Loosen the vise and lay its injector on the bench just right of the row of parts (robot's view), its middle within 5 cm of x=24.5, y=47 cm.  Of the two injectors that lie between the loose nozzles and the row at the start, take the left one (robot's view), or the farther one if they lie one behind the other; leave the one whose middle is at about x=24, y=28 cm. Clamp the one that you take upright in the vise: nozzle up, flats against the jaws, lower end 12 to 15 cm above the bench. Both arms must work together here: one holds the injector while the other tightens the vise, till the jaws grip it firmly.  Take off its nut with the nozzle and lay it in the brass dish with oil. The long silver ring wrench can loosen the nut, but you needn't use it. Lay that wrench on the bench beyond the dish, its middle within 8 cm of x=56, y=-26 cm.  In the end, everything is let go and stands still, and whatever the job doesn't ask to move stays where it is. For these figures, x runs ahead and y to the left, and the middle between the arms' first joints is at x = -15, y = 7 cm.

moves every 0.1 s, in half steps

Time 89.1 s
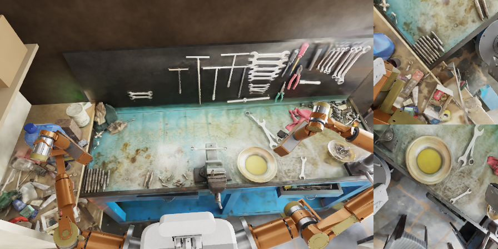C557 R609731373500596530573480565084e688675322 L385732365500598522579514440084e346731366

R502524487494508515460 L526508509499506496460
R502550472489512533460 L552510521501510492460
R508572459482518547475 L580518529500514487471e527518511
R507584452480524554491 L592522535499518483487e525522508
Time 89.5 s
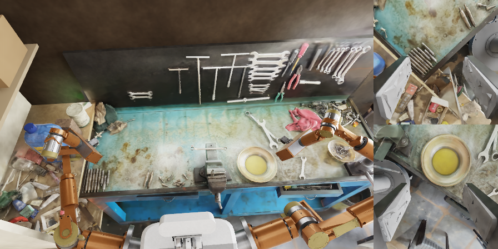C557 R610742368479595522582505557043e697689312 L399735369509597521573508432039e352735369

R508588451478526558500 L593522536499516483495
R508586451479526559500 L598524535500518484500
R507584452480526556500 L594524533500518484500e547536512
R507582452478524555500e506646364 L591522530500516484500e539534506
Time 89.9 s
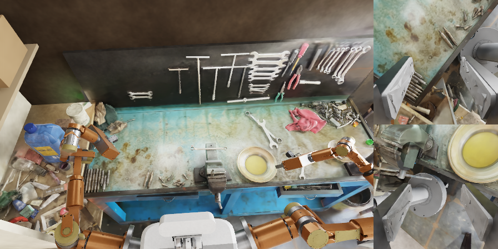C557 R612761357445582515580547537041e705717285 L419741375524595518564499423037e362744371

R501582457477526553500e488640374 L589524524501514483500
R493580461479526552500 L591526520501516483500
R487584463474528550500 L591528515503516485500
R482588466472528550500 L593530511504516483500
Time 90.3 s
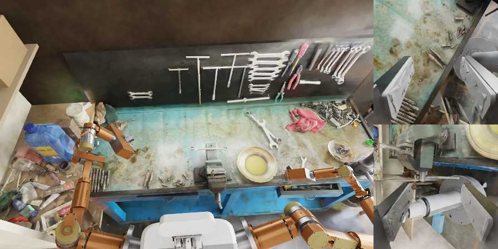C557 R610780349421560514561578511041e700743262 L439747379537591515553492416037e372754371

R473590468470528549500 L595532504504516481500
R469590469469528547500 L595534501506516479500
R461594473465528545500 L595536495507516481500
R457596476462528545500 L597538491507514481500
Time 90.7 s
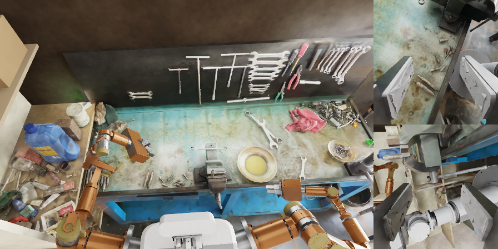C557 R603800342408535520531593479041e687764247 L460755378553584513540489409037e381767367

R446598480461528544500 L599542484509516479500
R442602481458528543500 L601544480510516478500
R433606483455528543500 L597544478510514478500
R427610485454526542500 L593542477510514478500
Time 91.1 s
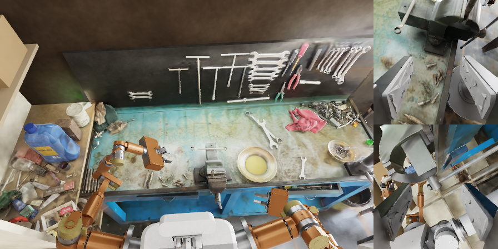C557 R590822338406514530496584447041e669783238 L481764373567573512527490404037e390783358

R426608487453526540500 L593542477509514479500
R424604488453526540500 L593542477509512479500
R424604488454524539500 L591542478510512478500
R426606489453524537500 L591544478510514478500
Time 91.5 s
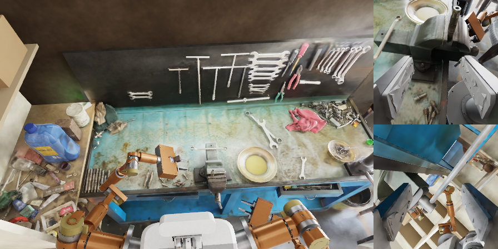C557 R574845335410501544464555425041e648797235 L502772366580559509515494401037e396796346

R427606488453524537500 L591546478510514481500
R427606488453524537500 L591546478510512481500e508536454
R441586492461520531500 L572536483507510484500e498520473
R454566495471516525500 L553530489507508489500
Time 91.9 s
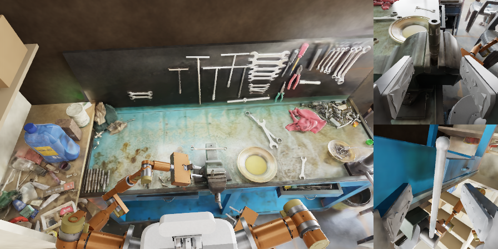C557 R560865333418496557443518420041e629806236 L519780361588547504505499400037e398804337

R477534498486510512500 L528514500503502495500
R496508501 L507506505e497496505
L496502508e491492511
R504502499 L495502510
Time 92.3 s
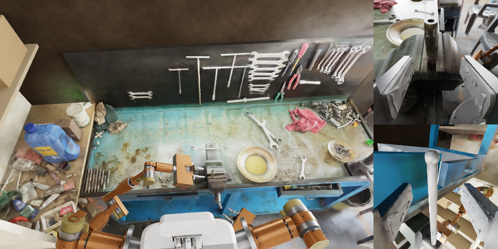C557 R557867332419495559441513420041e625808236 L522782360589546503504499400037e398805335

R504502499 L498500507
R506500500 L499500508
L500500506
hold
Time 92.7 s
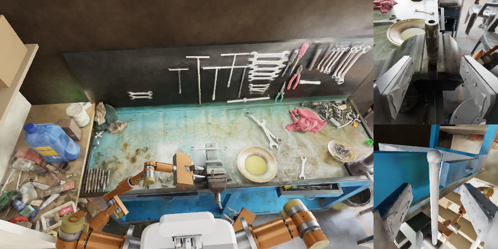C557 R558867333420495559441513421041e625808236 L522782360589546503504499400037e399805335

hold
hold
R479498518500500500489 L524510506
R454494536500500500489 L546520511
R445492544500500500480 L556522510e519482523
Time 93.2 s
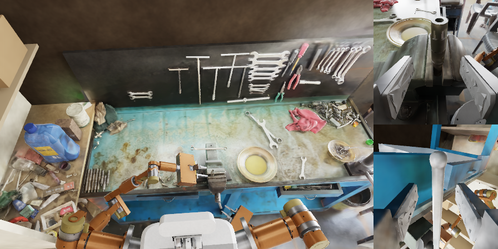C557 R553867337420495560440514421026e623809238 L527784362589546504505499400037e401804336

R445492544500500500482 L559520511e514476532
R469494526500500500493 L533512508
R491496508 L508502501
hold
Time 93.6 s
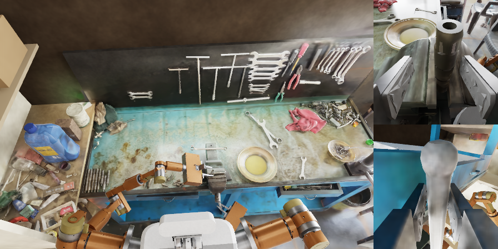C557 R546865342420495559441514421015e619811240 L533787364588547504505499400037e403801339

hold
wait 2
L506502495500500500486
L512504487500500500486
L508502491500502500472e496492511
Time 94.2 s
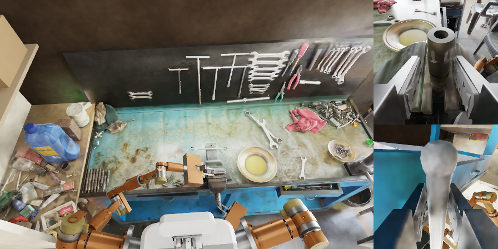C557 R546865342420495559441514421015e619811240 L535787362589546504505500400020e404801339

L502500496500502500476e490490513
L499502498500500500484
L500500500500500500484
L500500500500500500484
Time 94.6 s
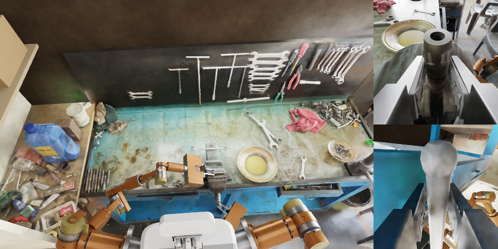C557 R546865342420495559441514421015e620811240 L535787362589546504504500400017e403800341

R533490498510500494500
R566480497520500486500
R591464496530502477500 Le487484519
R604448496538504471500 Le484480524
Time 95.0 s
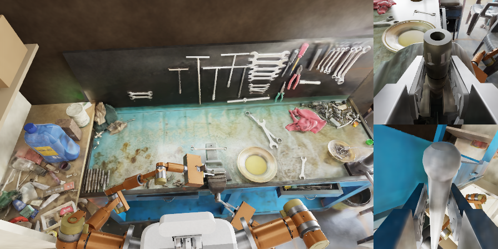C557 R561860340420495559443534425015e627807237 L535787362589546504504500400017e402800342

R600430494546504464500
R593418492550502463500
R577412492555502459500
R563410494558504457500 Le485480523
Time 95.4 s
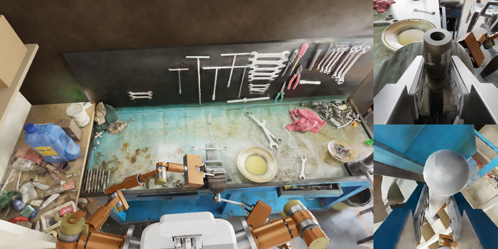C557 R578844338419495558458574448015e635798228 L535787362589546504504499400017e401798343

R546412495559506455500 Le484478524
R535416494561506454500
R522420495561504454500
R515422496560504457500
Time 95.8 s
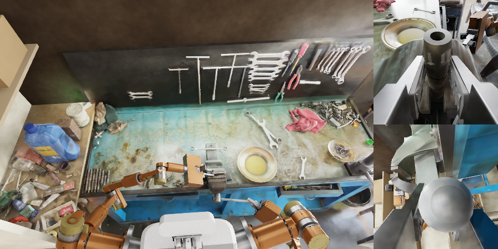C557 R585826338419496559487599490015e635792221 L534788362588546504504499400017e399797345

R506424495560504457500
R500426494561504454500 Le490484516
R493422495561504454500 Le490484519
R486420496559504455500
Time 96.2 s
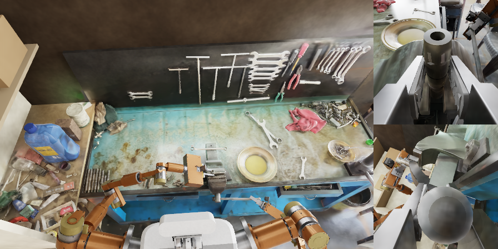C557 R584810338420496559521591535015e629789216 L535787362589546504504499400017e398795347

R475416495559504455500
R468412496562504456500
R466426497548502464500
R466442497535502473500
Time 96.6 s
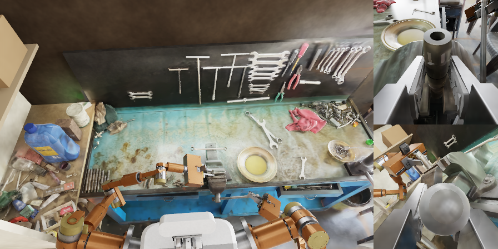C557 R578794337420496559545561565015e622787212 L535787362589546504504499400017e397795347

R482470497518502487500 Le496490511
R496492498 Le495490510
hold
hold
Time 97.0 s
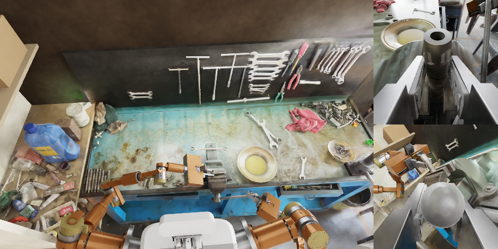C557 R577792337420495560547557568015e620787211 L535787362589546504504499400017e396794348

hold
L467494499
L435486497
L403498500496496514490
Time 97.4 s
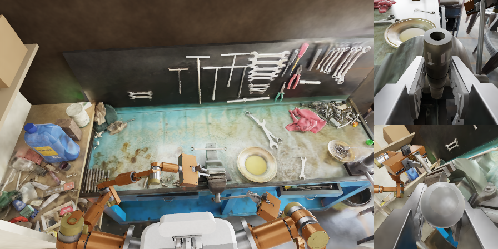C557 R577792337420495560547557568015e620787211 L525786361588548504505499400017e389792349

L386516505492494525490
L381530511490492535490
L381538514488488542490
L381540517489488543490e458458525
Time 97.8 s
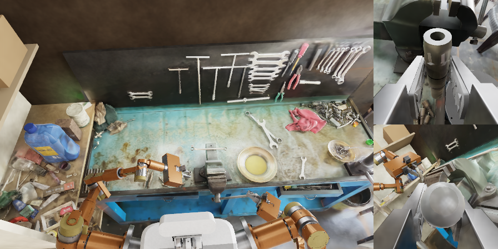C557 R577792337420495560547557568015e620787211 L500793363571570504512493401017e376785354

L382538516489490543490e463462521
L382538516486490543490
L382538516486488543490
L382538516488488544490
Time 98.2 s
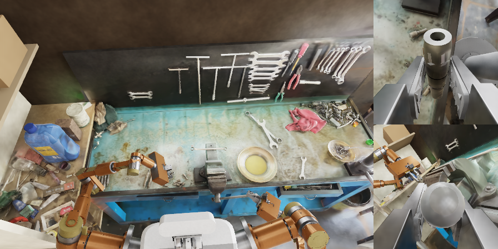C557 R577792337420495560547557568015e620787211 L475802366545589500523489403017e369777358

L382538516488490544490
L381540514488490544490e475476508
L381540514488488544490e479482502
L383538513486488543490
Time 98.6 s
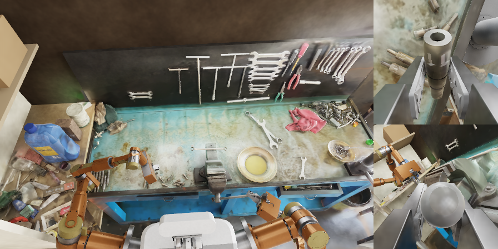C557 R577792337420495560547557568015e620787211 L450810368514599494534489407017e364771360

L381538514486488543490
L379538515488488544490
L380538513488488544490
L380538513488488544490
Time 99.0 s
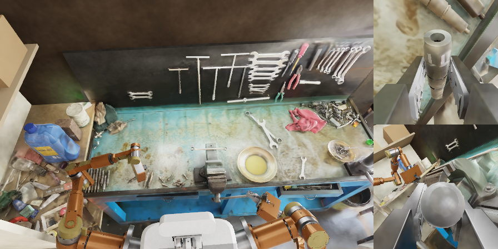C557 R577792337420495560547557568015e620787211 L425819371483597484545493411017e360767360

L380538513488490544490
L401538510490492535490
L423538508492492525490
L449546504494496515490
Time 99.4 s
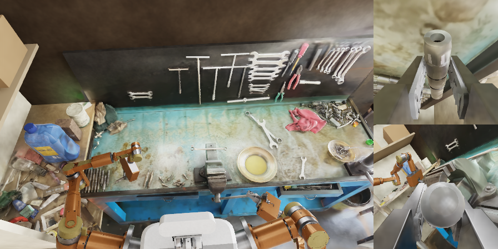C557 R577792337420495560547557568015e620787211 L407827373463590476550498414017e357767359

L467552502498498507490
L480544498
L486532499
L493516501
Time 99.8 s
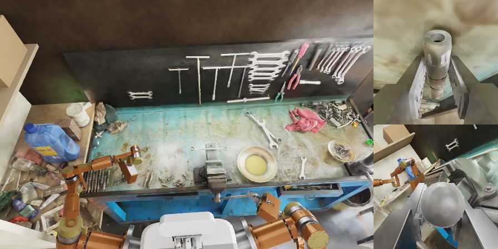C557 R577792337420495560547557568015e620787211 L403834373461589476551498414017e355769356

L498504501
hold
hold
L498502501501500502514
L498500501501500502512
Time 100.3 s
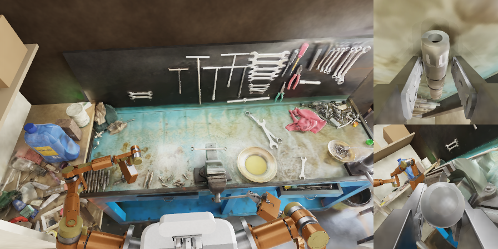C557 R577792337420495560547557568015e620787211 L403834372461589475550498413026e355769356

L500500500500500500505
L500500500500500500500
L505496493
hold
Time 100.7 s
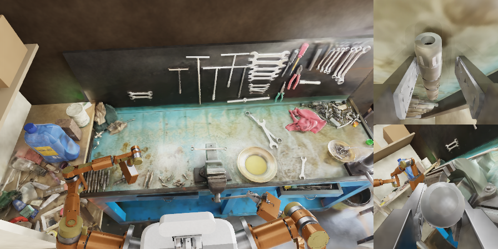C557 R577792337420495560547557568015e620787211 L404834372462589475550497413028e356770356

hold
hold
L501470504
L501440507
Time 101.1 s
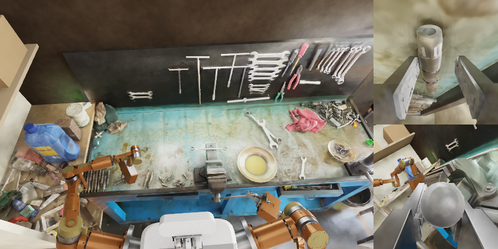C557 R577792337420495560547557568015e620787211 L404831372461589474550497413028e356769357

L513436512502490499500
L526444512503482497500
L550462516506466498500
L572476517507452496500
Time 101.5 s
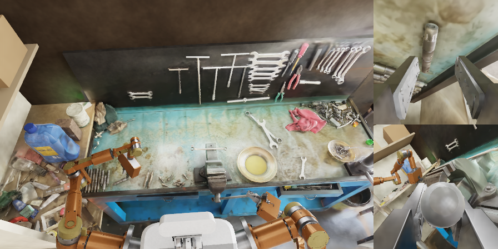C557 R577792337420495560547557568015e620787211 L411821375468590470566499425028e359765361

L578486515507448496500
L575492515507450496500
L575494515509450495500
L577492516508450494500
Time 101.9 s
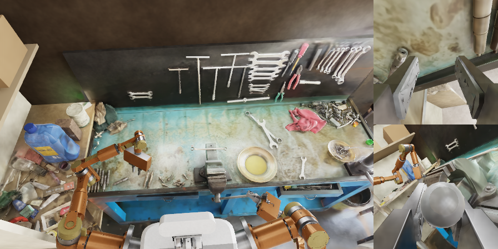C557 R577792337420495560547557568015e620787211 L427819378483593466590500456028e367767363

L570504514506456495500
L562516511506464498500
L539528506503480497500
L520536502
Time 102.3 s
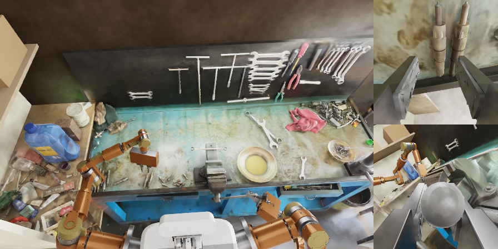C557 R577792337420495560547557568015e620787211 L438822380493594467597499476028e373769364

L506524500
L502506499
hold
hold
hold
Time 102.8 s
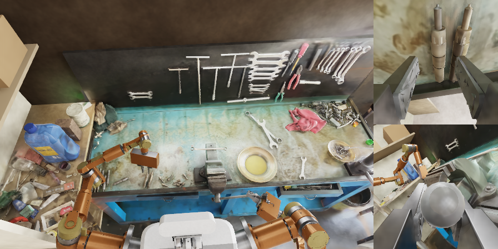C557 R577792337420495560547557568015e620787211 L438825380493594466597499476028e373771363

L505516522500496500488
L511530543500492500488
L507532533501492502500
L504530517
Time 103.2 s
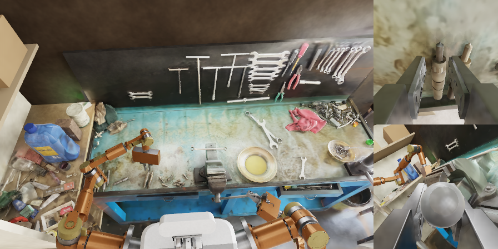C557 R577792337420495560547557568015e620787211 L440830386494594467598499481017e376771363

L501528504
L500524500
L500514500497500500489
L500504500498500501489
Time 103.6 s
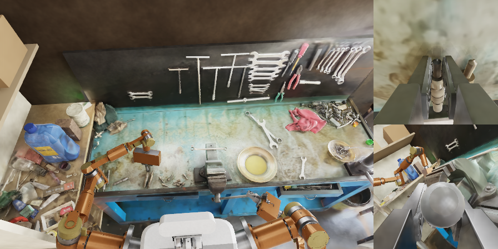C557 R577792337420495560547557568015e620787211 L440834387494594466598499481007e377772363

hold
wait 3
L493500501
L487500503
L483500504
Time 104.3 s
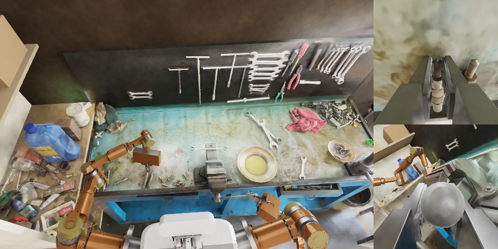C557 R577792337420495560547557568014e620787211 L439834387494594466598500481006e376772363

L480500504
L488500502500500500521
L496500501500500500521
L500500500502500499507
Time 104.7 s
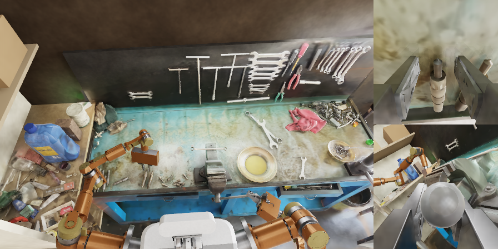C557 R577792337420495560547557568014e620787211 L437834387494594466598500481027e375772363

hold
hold
hold
L495500475
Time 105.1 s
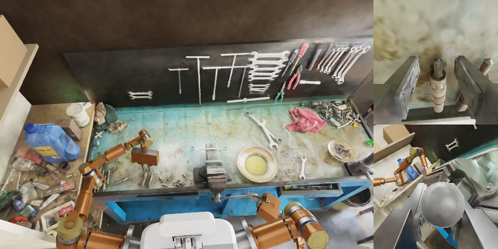C557 R577792337420495560547557568014e620787211 L437834386494594467598500481027e374772362

L491498450
L489502441
L488506442
L493506467497500500473
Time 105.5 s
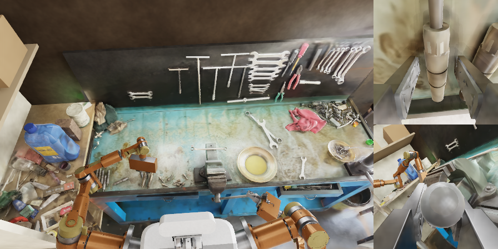C557 R577792337420495560547557568014e620787211 L435834375494594466598499481022e368776358

L497502490497500500473
L500500500500500500484
L500500500502500499484
L500500500500500500484
hold
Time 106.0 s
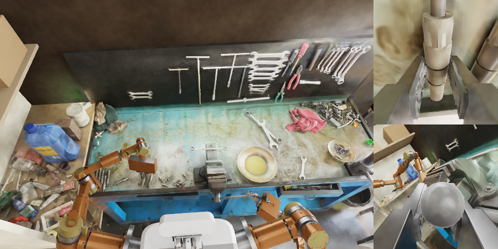C557 R577792337420495560547557568014e620787211 L435834375494594466598499481017e368776358

hold
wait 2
L502470499
L502442499502502499490
L527434498511510488490
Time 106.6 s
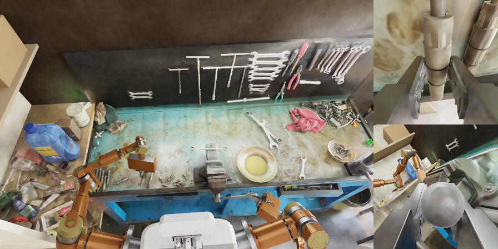C557 R577792337420495560547557568014e620787211 L435827374495594467598498479017e367774359

L549438493520518478490
L569448489528526468490
L581460487532530463490
L582464486532530463490
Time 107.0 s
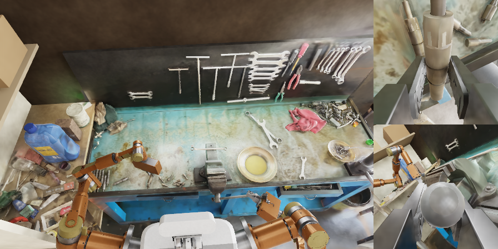C557 R577792337420495560547557568014e620787211 L451816372514598487589482459017e366774358

L579466485530530464490
L579466485530530464490
L581466484532528463490
L581464484532528463490
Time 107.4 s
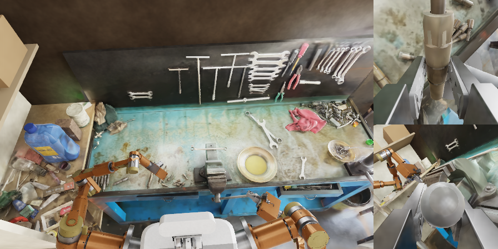C557 R577792337420495560547557568014e620787211 L467809370539592504571472435016e365779354

L581464484532530463490
L579466485530530464490e509548464
L580466483530528464490e512552458
L581466481530528464490
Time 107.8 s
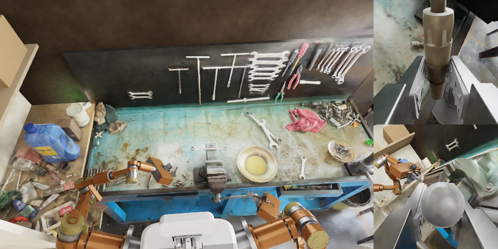C557 R577792337420495560547557568014e620787211 L485801366564576512547474416016e366788347

L580464483530528464490
L580464483532528463490
L580466483532530463490
L580466483530530464490
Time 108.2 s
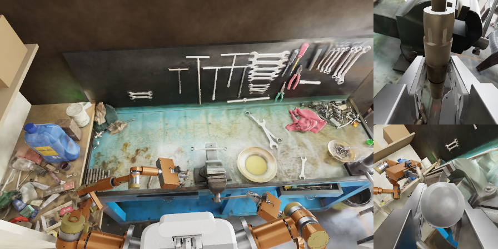C557 R577792337420495560547557568014e620787211 L502793363585552511521487403016e368795341

L582464483529528463490e525530474
L579472488522522471490e541526486
L576480491514516480490
L564488495508508491490
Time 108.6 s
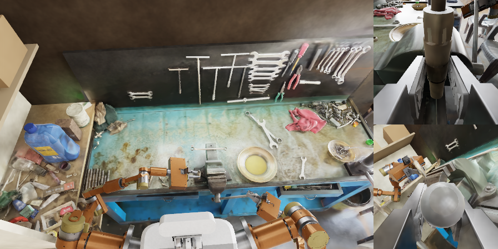C557 R577792337420495560547557568014e620787211 L518789361594535504505499400016e374799339

L550496500
L527498501
L508498501
hold
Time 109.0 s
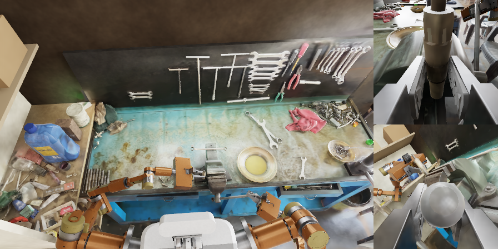C557 R577792337420495560547557568014e620787211 L523788361594534504504500400016e380799340

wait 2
L504500502
L507502505
L510502505
L510500502
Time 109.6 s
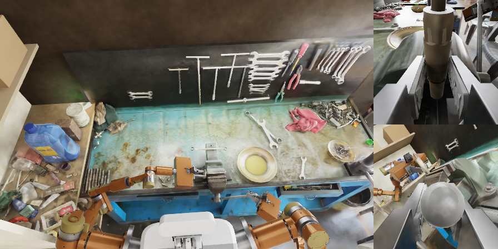C557 R577792337420495560547557568014e620787211 L524789362594534504505499400016e381799340

L506498500
hold
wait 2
L504500499
L509500498
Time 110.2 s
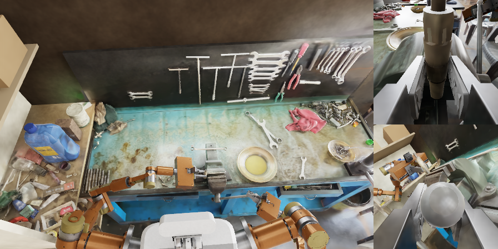C557 R577792337420495560547557568014e620787211 L525789362594534504504500400016e382799341

L510500499
L508500501
L508500501
L511500501
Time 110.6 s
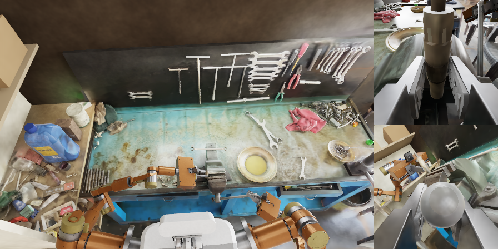C557 R577792337420495560547557568014e620787211 L527789362594534504504500400016e384799341

L514500501
L516500500
L518500500
L521500500
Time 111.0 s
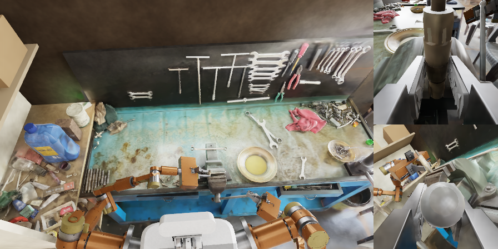C557 R577792337420495560547557568014e620787211 L530789362594534504504500400016e387799341

L523498502
L524498501
L514498501
L504498499
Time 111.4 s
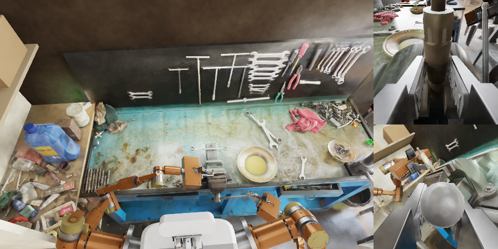C557 R577792337420495560547557568014e620787212 L534789362594534504504500400016e391799342

hold
hold
R514526501483498511500
R531552503467498526500
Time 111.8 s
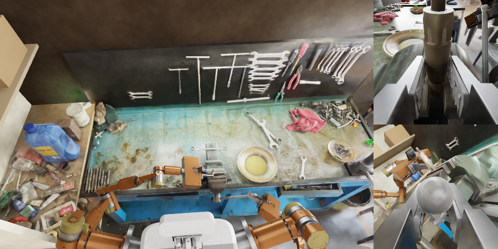C557 R578795336419494559542565563014e622787212 L534789362594534504504500400016e391799342

R536574506452498536500
R534584506442496543500
R526586506439496546500
R519582507438496544500
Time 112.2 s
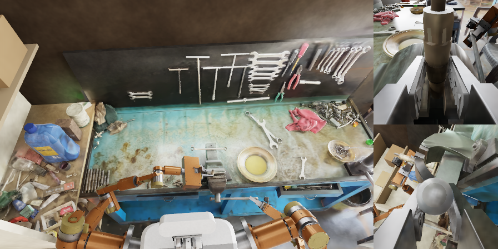C557 R584812337419495558514595529014e629789216 L534789362594534504504500400016e391799342

R509578508437496546500
R504574507439498546500
R495576507439498546500
R491578508439496546500
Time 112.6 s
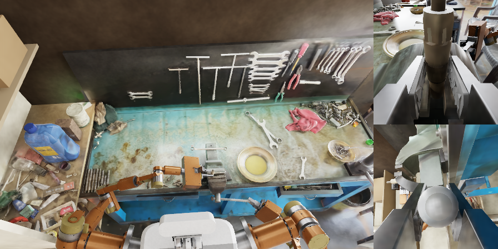C557 R584828338420494560480596482015e634793222 L534789362594534504504500400016e391799342

R480580507439496546500
R470584507438496544500
R451590507440496543500
R440594509441496545500
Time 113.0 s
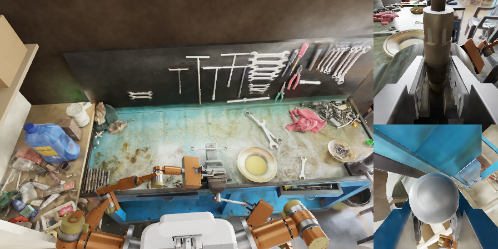C557 R577846340420495560453566442015e634800229 L534789362594534504504500400016e391799342

R421590509444496542500
R406584509449496538500
R391568508456498535500
R383556507459498532500
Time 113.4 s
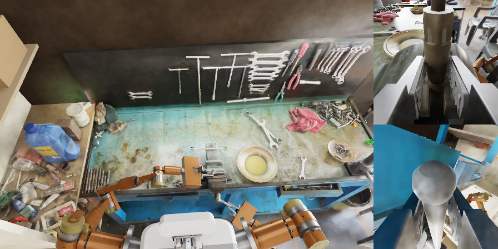C557 R557863342420495560441526424015e624808238 L534789362594534504505500400016e391799342

R376536505462498529500
R370520505464496528500
R369500503464496528500
R369484500465498527500
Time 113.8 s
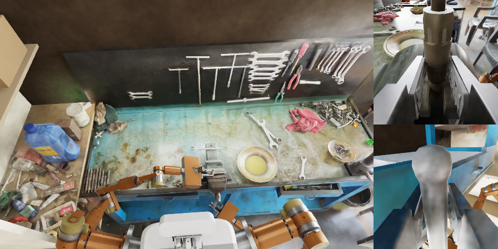C557 R531866344420495560440491420015e611813242 L534789362594534504505500400016e391799342

R374464499464498528500
R377448497461496531500e464498494
R388430495456496535500e481496490
R397418493453496537500
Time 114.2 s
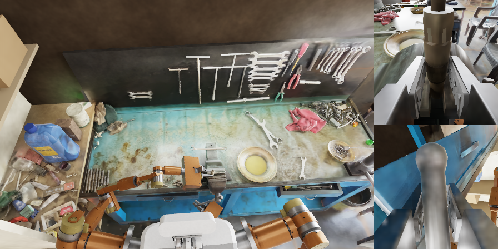C557 R507854344421495561448453429015e603812240 L534789362594534504505500400016e391799342

R423426492459496532500
R445438494465496527500
R500500500500500500500
R500500500500500500500
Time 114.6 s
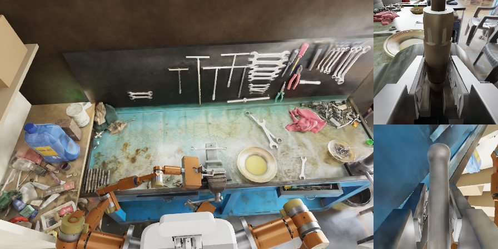C557 R501848343420494560454441434015e600812239 L534789362594534504505500400016e391799342

R498510494482498507500
R495496497494498505500
hold
hold
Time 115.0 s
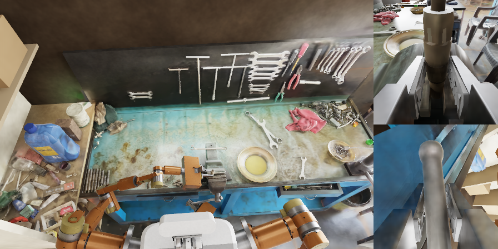C557 R500848343420495560456436437015e602812239 L534789362594534504505500400016e391799342

hold
R530506477500500500515 L500502500500500500524
R559510455500500500515 L500500500500500500524
R590504445503502495505 L476490499500500500514
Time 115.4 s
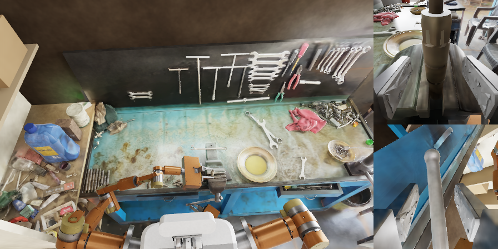C557 R508848337420495560456437436029e607809234 L533788361594534504504500400040e389799342

R605490445511502491500 L452484499
R614464464520504483500 L429476500
R616440483527508477500 L416472500500500503500
R614430490529508475500 L410470502498498507500
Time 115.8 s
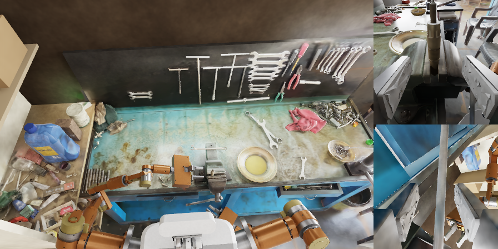C557 R532839331422495563446454429029e621799223 L519782361594535504504499400040e378796343

R612432490529506475500 L412468504499498508500
R604432496528502474500 L427474504499500508500
R599432503525498474500 L444480505501500507500
R597428510524492469500 L471490503e490498498
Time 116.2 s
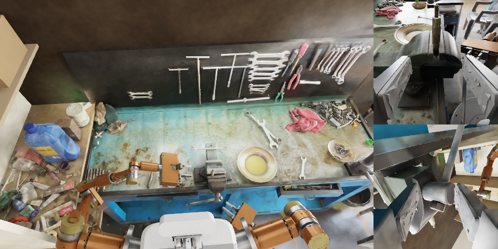C557 R553824331421497562440480423029e637787217 L505777362592540504504500400040e367791345

R598426517521486466500 L491498502e506510492
R596422526520480462500
R594418533520476459500
R595412541518468456500
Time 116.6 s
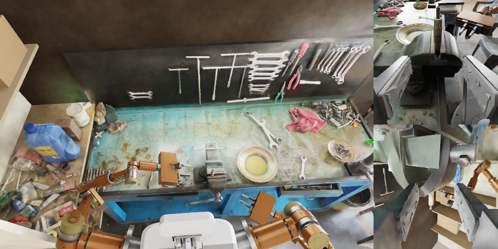C557 R574807337414512549451507413029e668773229 L504776362592540504505500400040e367792344

R595410548517464452500
R588410554516460447500e670348660
R581410555512458446500 Le510510494
R562418552513458447500 Le512512492
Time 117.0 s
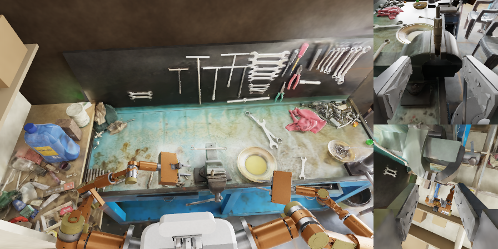C557 R592788349413541528484529406029e700741261 L504776362592540504504500400040e368792344

R543426548511460448500
R519434541510460450500
R503442537510460450500
R479450531511460451500
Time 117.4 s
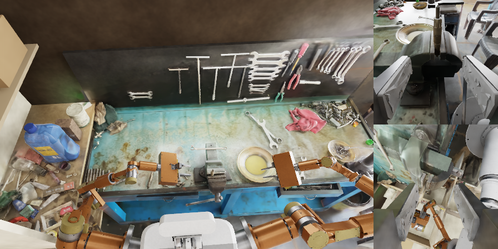C557 R595775357428569508522534409029e703705293 L504776362592540504504500400040e369793343

R461456528512460453500
R436464520512460453500
R418472514511462454500 Le512510492
R394480508511460454500 Le512512492
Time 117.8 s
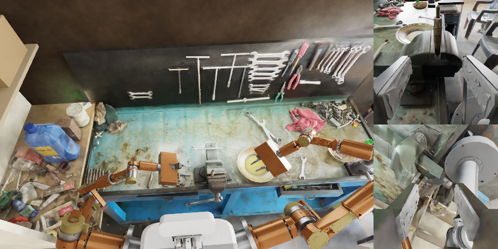C557 R581767362455589499557528423029e680668326 L504776362592540504504500400040e369794343

R379484505511460454500e267340637
R369486503512460453500e240366607
R366488503513460450500
R364494500511464457500
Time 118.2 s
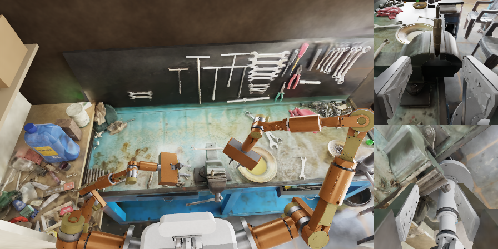C557 R554764363488599499583509444029e631643347 L504776362592540504504500400040e370795342

R364500497509468464500
R395508494504482481500 Le512510495
R421516491500494494500 Le513510494
R463510497
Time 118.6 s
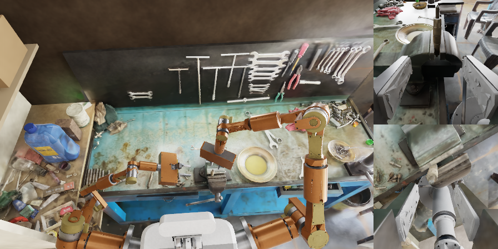C557 R534765362500600501589500454029e600641351 L504776362592540504504500400040e371796341

R489504499
hold
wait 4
R500528500
R497558500
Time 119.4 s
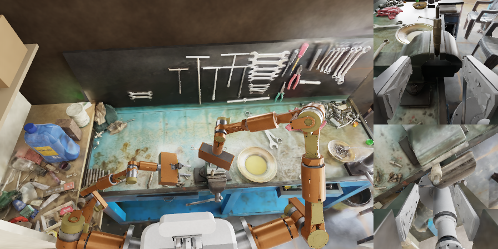C557 R533769363500600501588500453029e597643353 L504776362592540504504500400040e371796341

R499570498
R497568500
R499540498
R500512497
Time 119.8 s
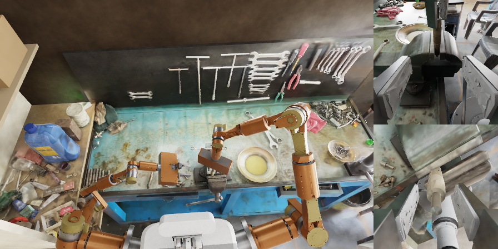C557 R533780362501600500589499454029e591648357 L504776362592540504504500400040e371796341

hold
hold
hold
R501502502500500500490
R500504503500500500490
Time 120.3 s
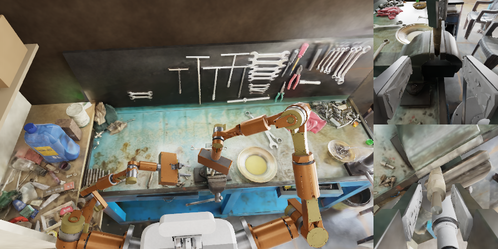C557 R533780362501600500589499454023e591648357 L504776362592540504504500400040e371796341

R498504501500500500476
R500502500500500500479
R500500500500500500486
R500500500500500500486
R500500500500500500486
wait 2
R500500500500472500490
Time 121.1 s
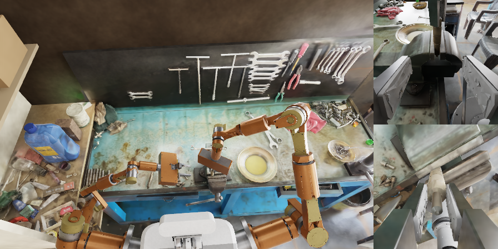C557 R533780362501600500591499458014e592648358 L504776362592540504504500400040e371796341

R500500500500444500490
R500500500500416500490
R500500500500396500490
R501500502500392500490
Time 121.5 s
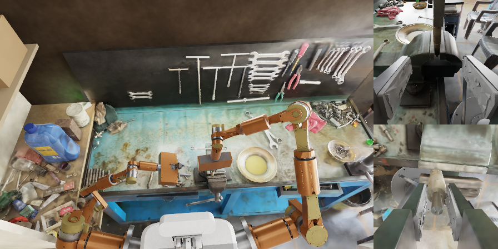C557 R533780362501600500597499523014e597654363 L504776362592540504504500400040e371796341

R501500502500392500490
R500500500498392501490
R500498500498392501490
R500498500500392500490
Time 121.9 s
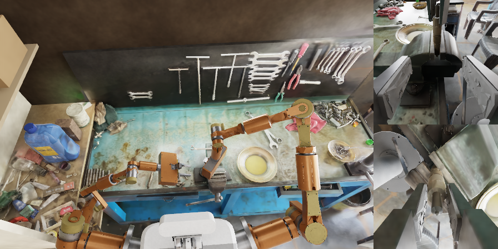C557 R533780363501600500549500587015e603661370 L504776362592540504504500400040e371796341

R500500500500392500490
R500500500500390500490
R500500500500392500490
R500500500500392500490e521542524
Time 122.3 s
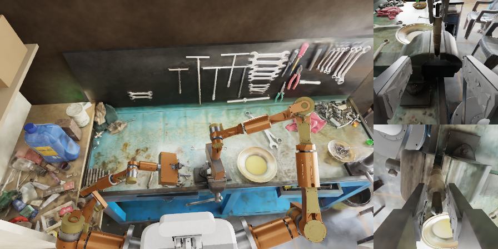C557 R533779363501600500467500594015e606668374 L504776362592540504504500400040e371796341

R500500500500392500490e519542523
R502500499498392501490
R500498500498392501490
R500498500500400500490
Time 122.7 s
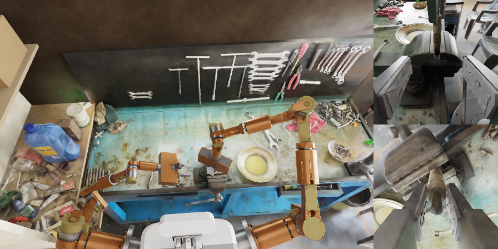C557 R533779363501600500409501540015e609675378 L504776362592540504504500400040e371796341

R500496500500408500490
R500490500500434500490
R502486499500458500490
R500470500500478500490
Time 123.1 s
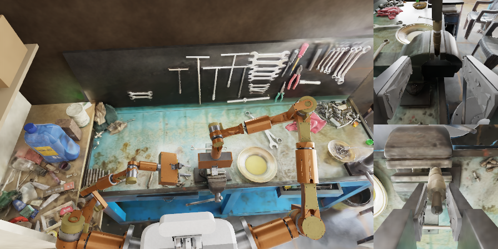C557 R533777363501600500400501497015e610678379 L504776362592540504504500400040e371796341

R500458500
R500472500
R500492500
hold
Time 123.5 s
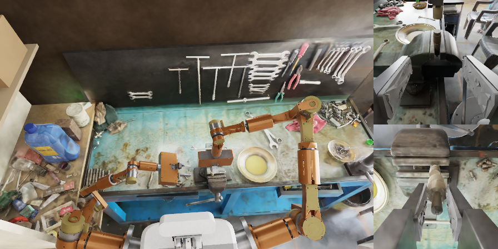C557 R533772363500600501400500495015e613676378 L504776362592540504504500400040e371796341

hold
R531506515491514502490
R563514528480528504490
R590520542471540506490
R604524548467546507490
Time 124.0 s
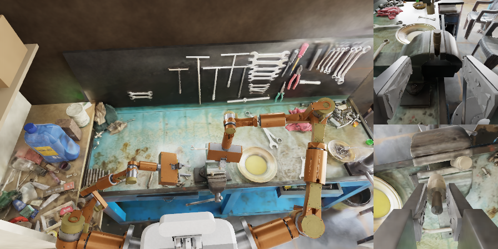C557 R546775369495599485401498517015e631683377 L504776362592540504504500400040e371796341

R608532550465544508490
R604540546465542511490
R601556543465540514490
R599566542466536518490
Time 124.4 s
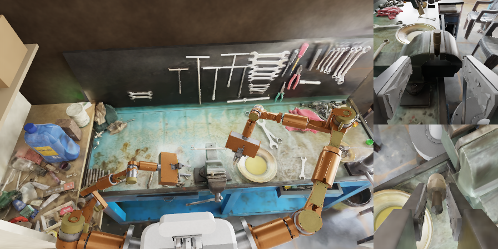C557 R568785379479591464411497545015e656696371 L504776362592540504504500400040e371796341

R597578541464534523490
R596586539463534524490
R592588535464532525490
R589588534464530525490
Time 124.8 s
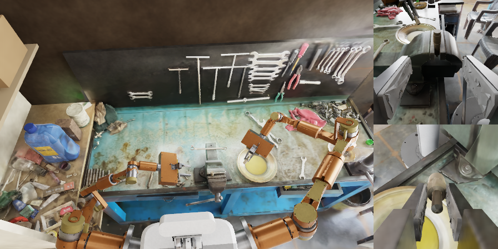C557 R587802387453573450424496565015e669713365 L504776362592540504504500400040e371796341

R587586534465528524490
R584586531468528524490
R559578521476522518490
R537572510482514513490
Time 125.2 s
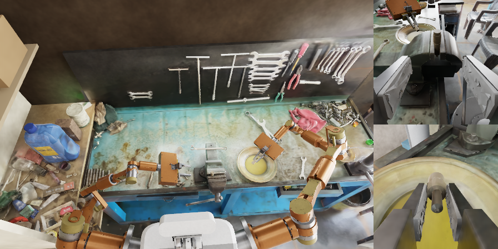C557 R603818393434554447437500578015e669732365 L504776362592540504504500400040e371796341

R512564498488506508490e485582497
R495562491494504502490e489570493
R491550489
R492536494
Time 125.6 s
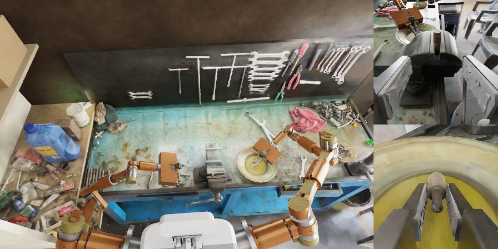C557 R602829392432550446439502579015e667744364 L504776362592540504504500400040e371796341

R495518497
R497506497
R500500500
hold
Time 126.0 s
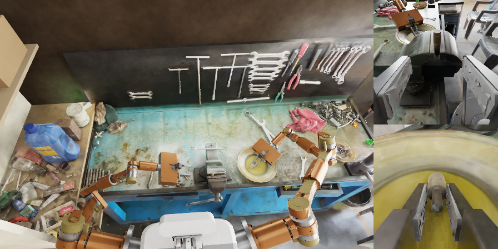C557 R602831392432550446439501579015e666745365 L504776362592540504504500400040e371796341

R500500500500500500516
R500500500500500500516
R500500500500500500509
hold
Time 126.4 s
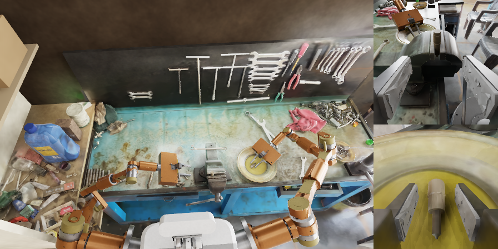C557 R602831392432550446439501579030e666745365 L504776362592540504504500400040e371796341

hold
hold
R509470508
R519440516
R507424523503504495500
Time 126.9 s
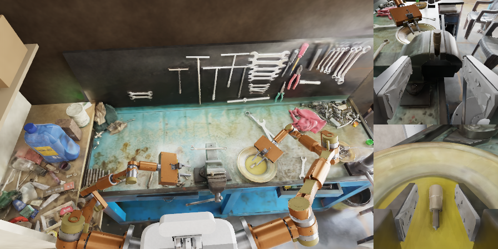C557 R603823393432550447439502579030e668740364 L504776362592540504504500400040e371796341

R489422525505508488500
R448430525509516474500e533426483
R414442525513524463500e524420488
R400446524517524462500
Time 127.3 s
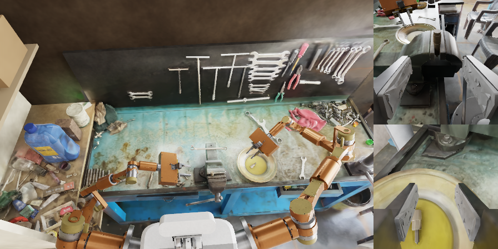C557 R590810399438567460452508587030e672725363 L504776362592540504504500400040e371796341

R397448521517524462500
R396450522516524460500
R393450522516522460500
R392450524518522459500
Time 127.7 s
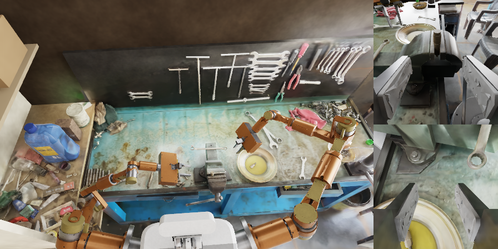C557 R569800403457587479474510596030e662709370 L504776362592540504504500400040e371796341

R392448524518522459500
R389448523518522459500
R387448522518524459500
R395470518515518461500
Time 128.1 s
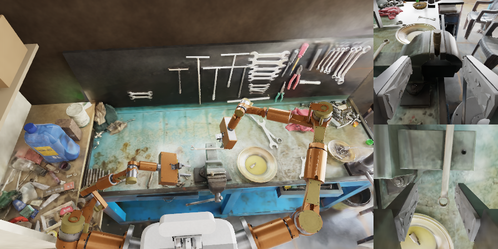C557 R547790408483598496495504600030e634694381 L504776362592540504504500400040e371796341

R401492513512514464500
R426520508506506474500
R447538503501500483500
R477528501501500492500
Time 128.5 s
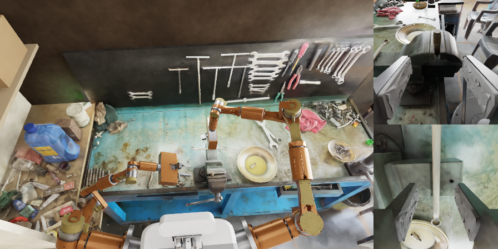C557 R533794410500600500499500600030e609693385 L504776362592540504504500400040e371796341

R492510496
hold
hold
hold
R500522500
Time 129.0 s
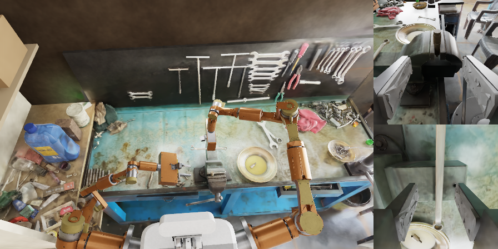C557 R533796410500600500499500600030e607694385 L504776362592540504504500400040e371796341

R498546501
R498556501
R500556500500502500500
R500546500
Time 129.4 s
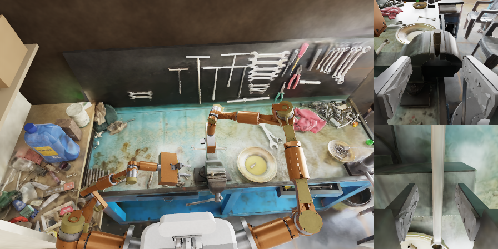C557 R533806410500600500500500600030e606699387 L504776362592540504504500400040e371796341

R500538500
R499520498498500501470
R500506497498500501470
R502500499500500500489
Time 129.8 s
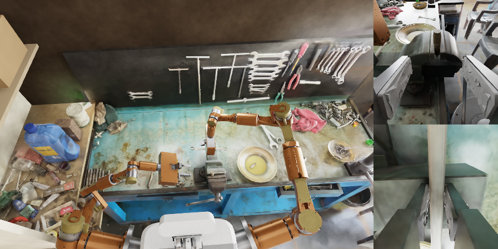C557 R533810410500600500500500600011e606702387 L504776362592540504504500400040e371796341

R500500500500500500489
R498500501500500500489
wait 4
R505474506
R512448511
R536460543
R559486570
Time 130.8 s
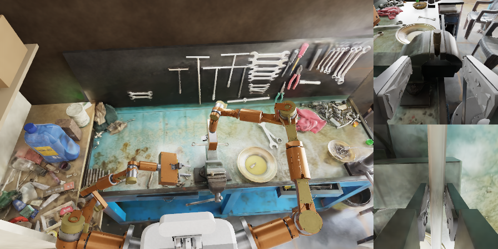C557 R537803416499600500499500600011e609699387 L504776362592540504504500400040e371796341

R574504584
R577514584
R574526581
R571534578
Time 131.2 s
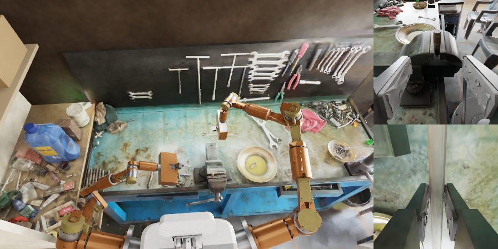C557 R553807434500600501499499600011e616704387 L504776362592540504504500400040e371796341

R568548574
R565560571
R561568566
R560572562
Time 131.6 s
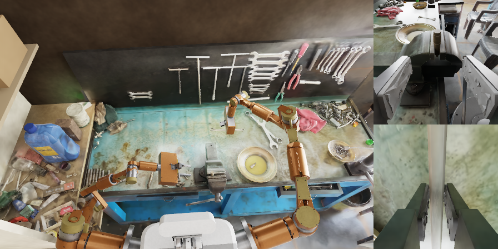C557 R568819449500600500500500600011e617715388 L504776362592540504504500400040e371796341

R547566549
R534560537
R517554520
R508550509
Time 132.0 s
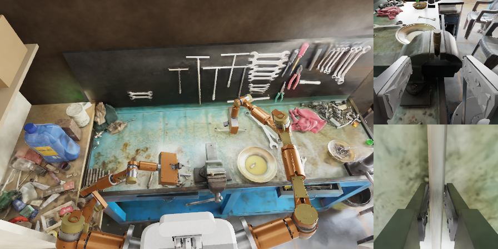C557 R574831456501600500500500600011e613726389 L504776362592540504504500400040e371796341

R504538505
R503528503
R500516500
R500504500
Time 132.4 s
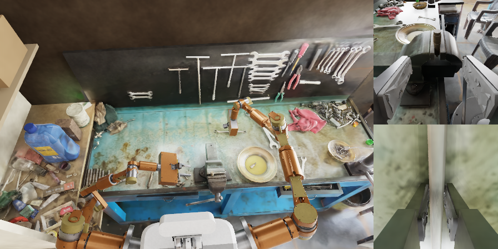C557 R574836456500600499500501600011e611730388 L504776362592540504504500400040e371796341

hold
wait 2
R500500500500500500521
R500500500500500500521
R500500500500500500511
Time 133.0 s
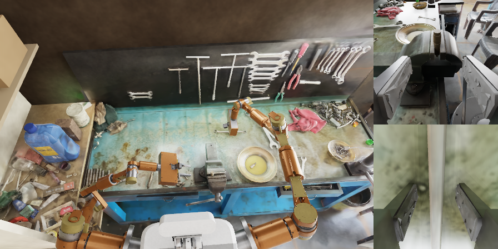C557 R574836456500600500500500600032e611730388 L504776362592540504504500400040e371796341

hold
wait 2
R500476500
R500452500
R500432497
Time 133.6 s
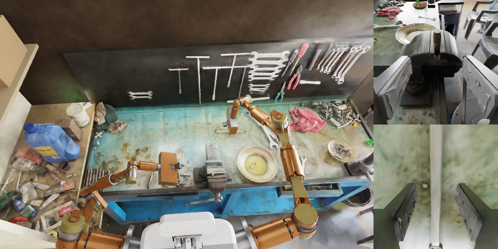C557 R573830456500600500500500600032e613725389 L504776362592540504504500400040e371796341

R502424490
R503414482
R502408475
R503424479
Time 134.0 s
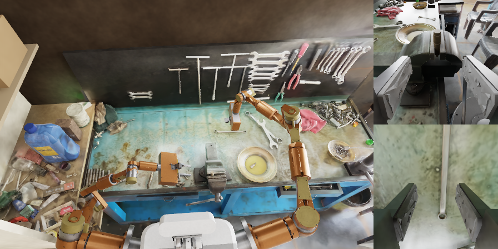C557 R574812452500600500500500600032e620713388 L504776362592540504504500400040e371796341

R503444485
R501472492
R502492499
hold
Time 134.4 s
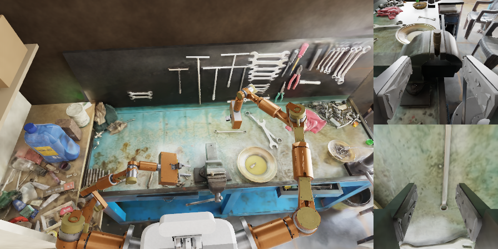C557 R574807450500600500500500600032e622708387 L504776362592540504504500400040e371796341

hold
hold
hold
hold
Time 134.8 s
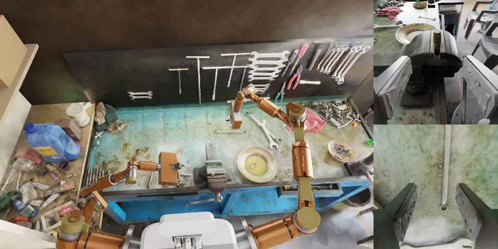C557 R574807450500600500500500600032e622708387 L504776362592540504504500400040e371796341

hold
hold
hold
hold
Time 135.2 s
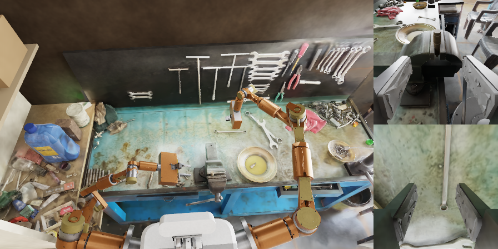C557 R574807450500600500500500600032e622708387 L504776362592540504504500400040e371796341

hold
hold
hold
hold
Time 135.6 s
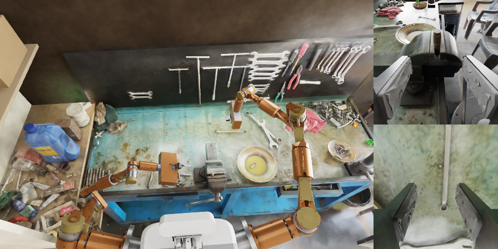C557 R574807450500600500500500600032e622708387 L504776362592540504504500400040e371796341

done
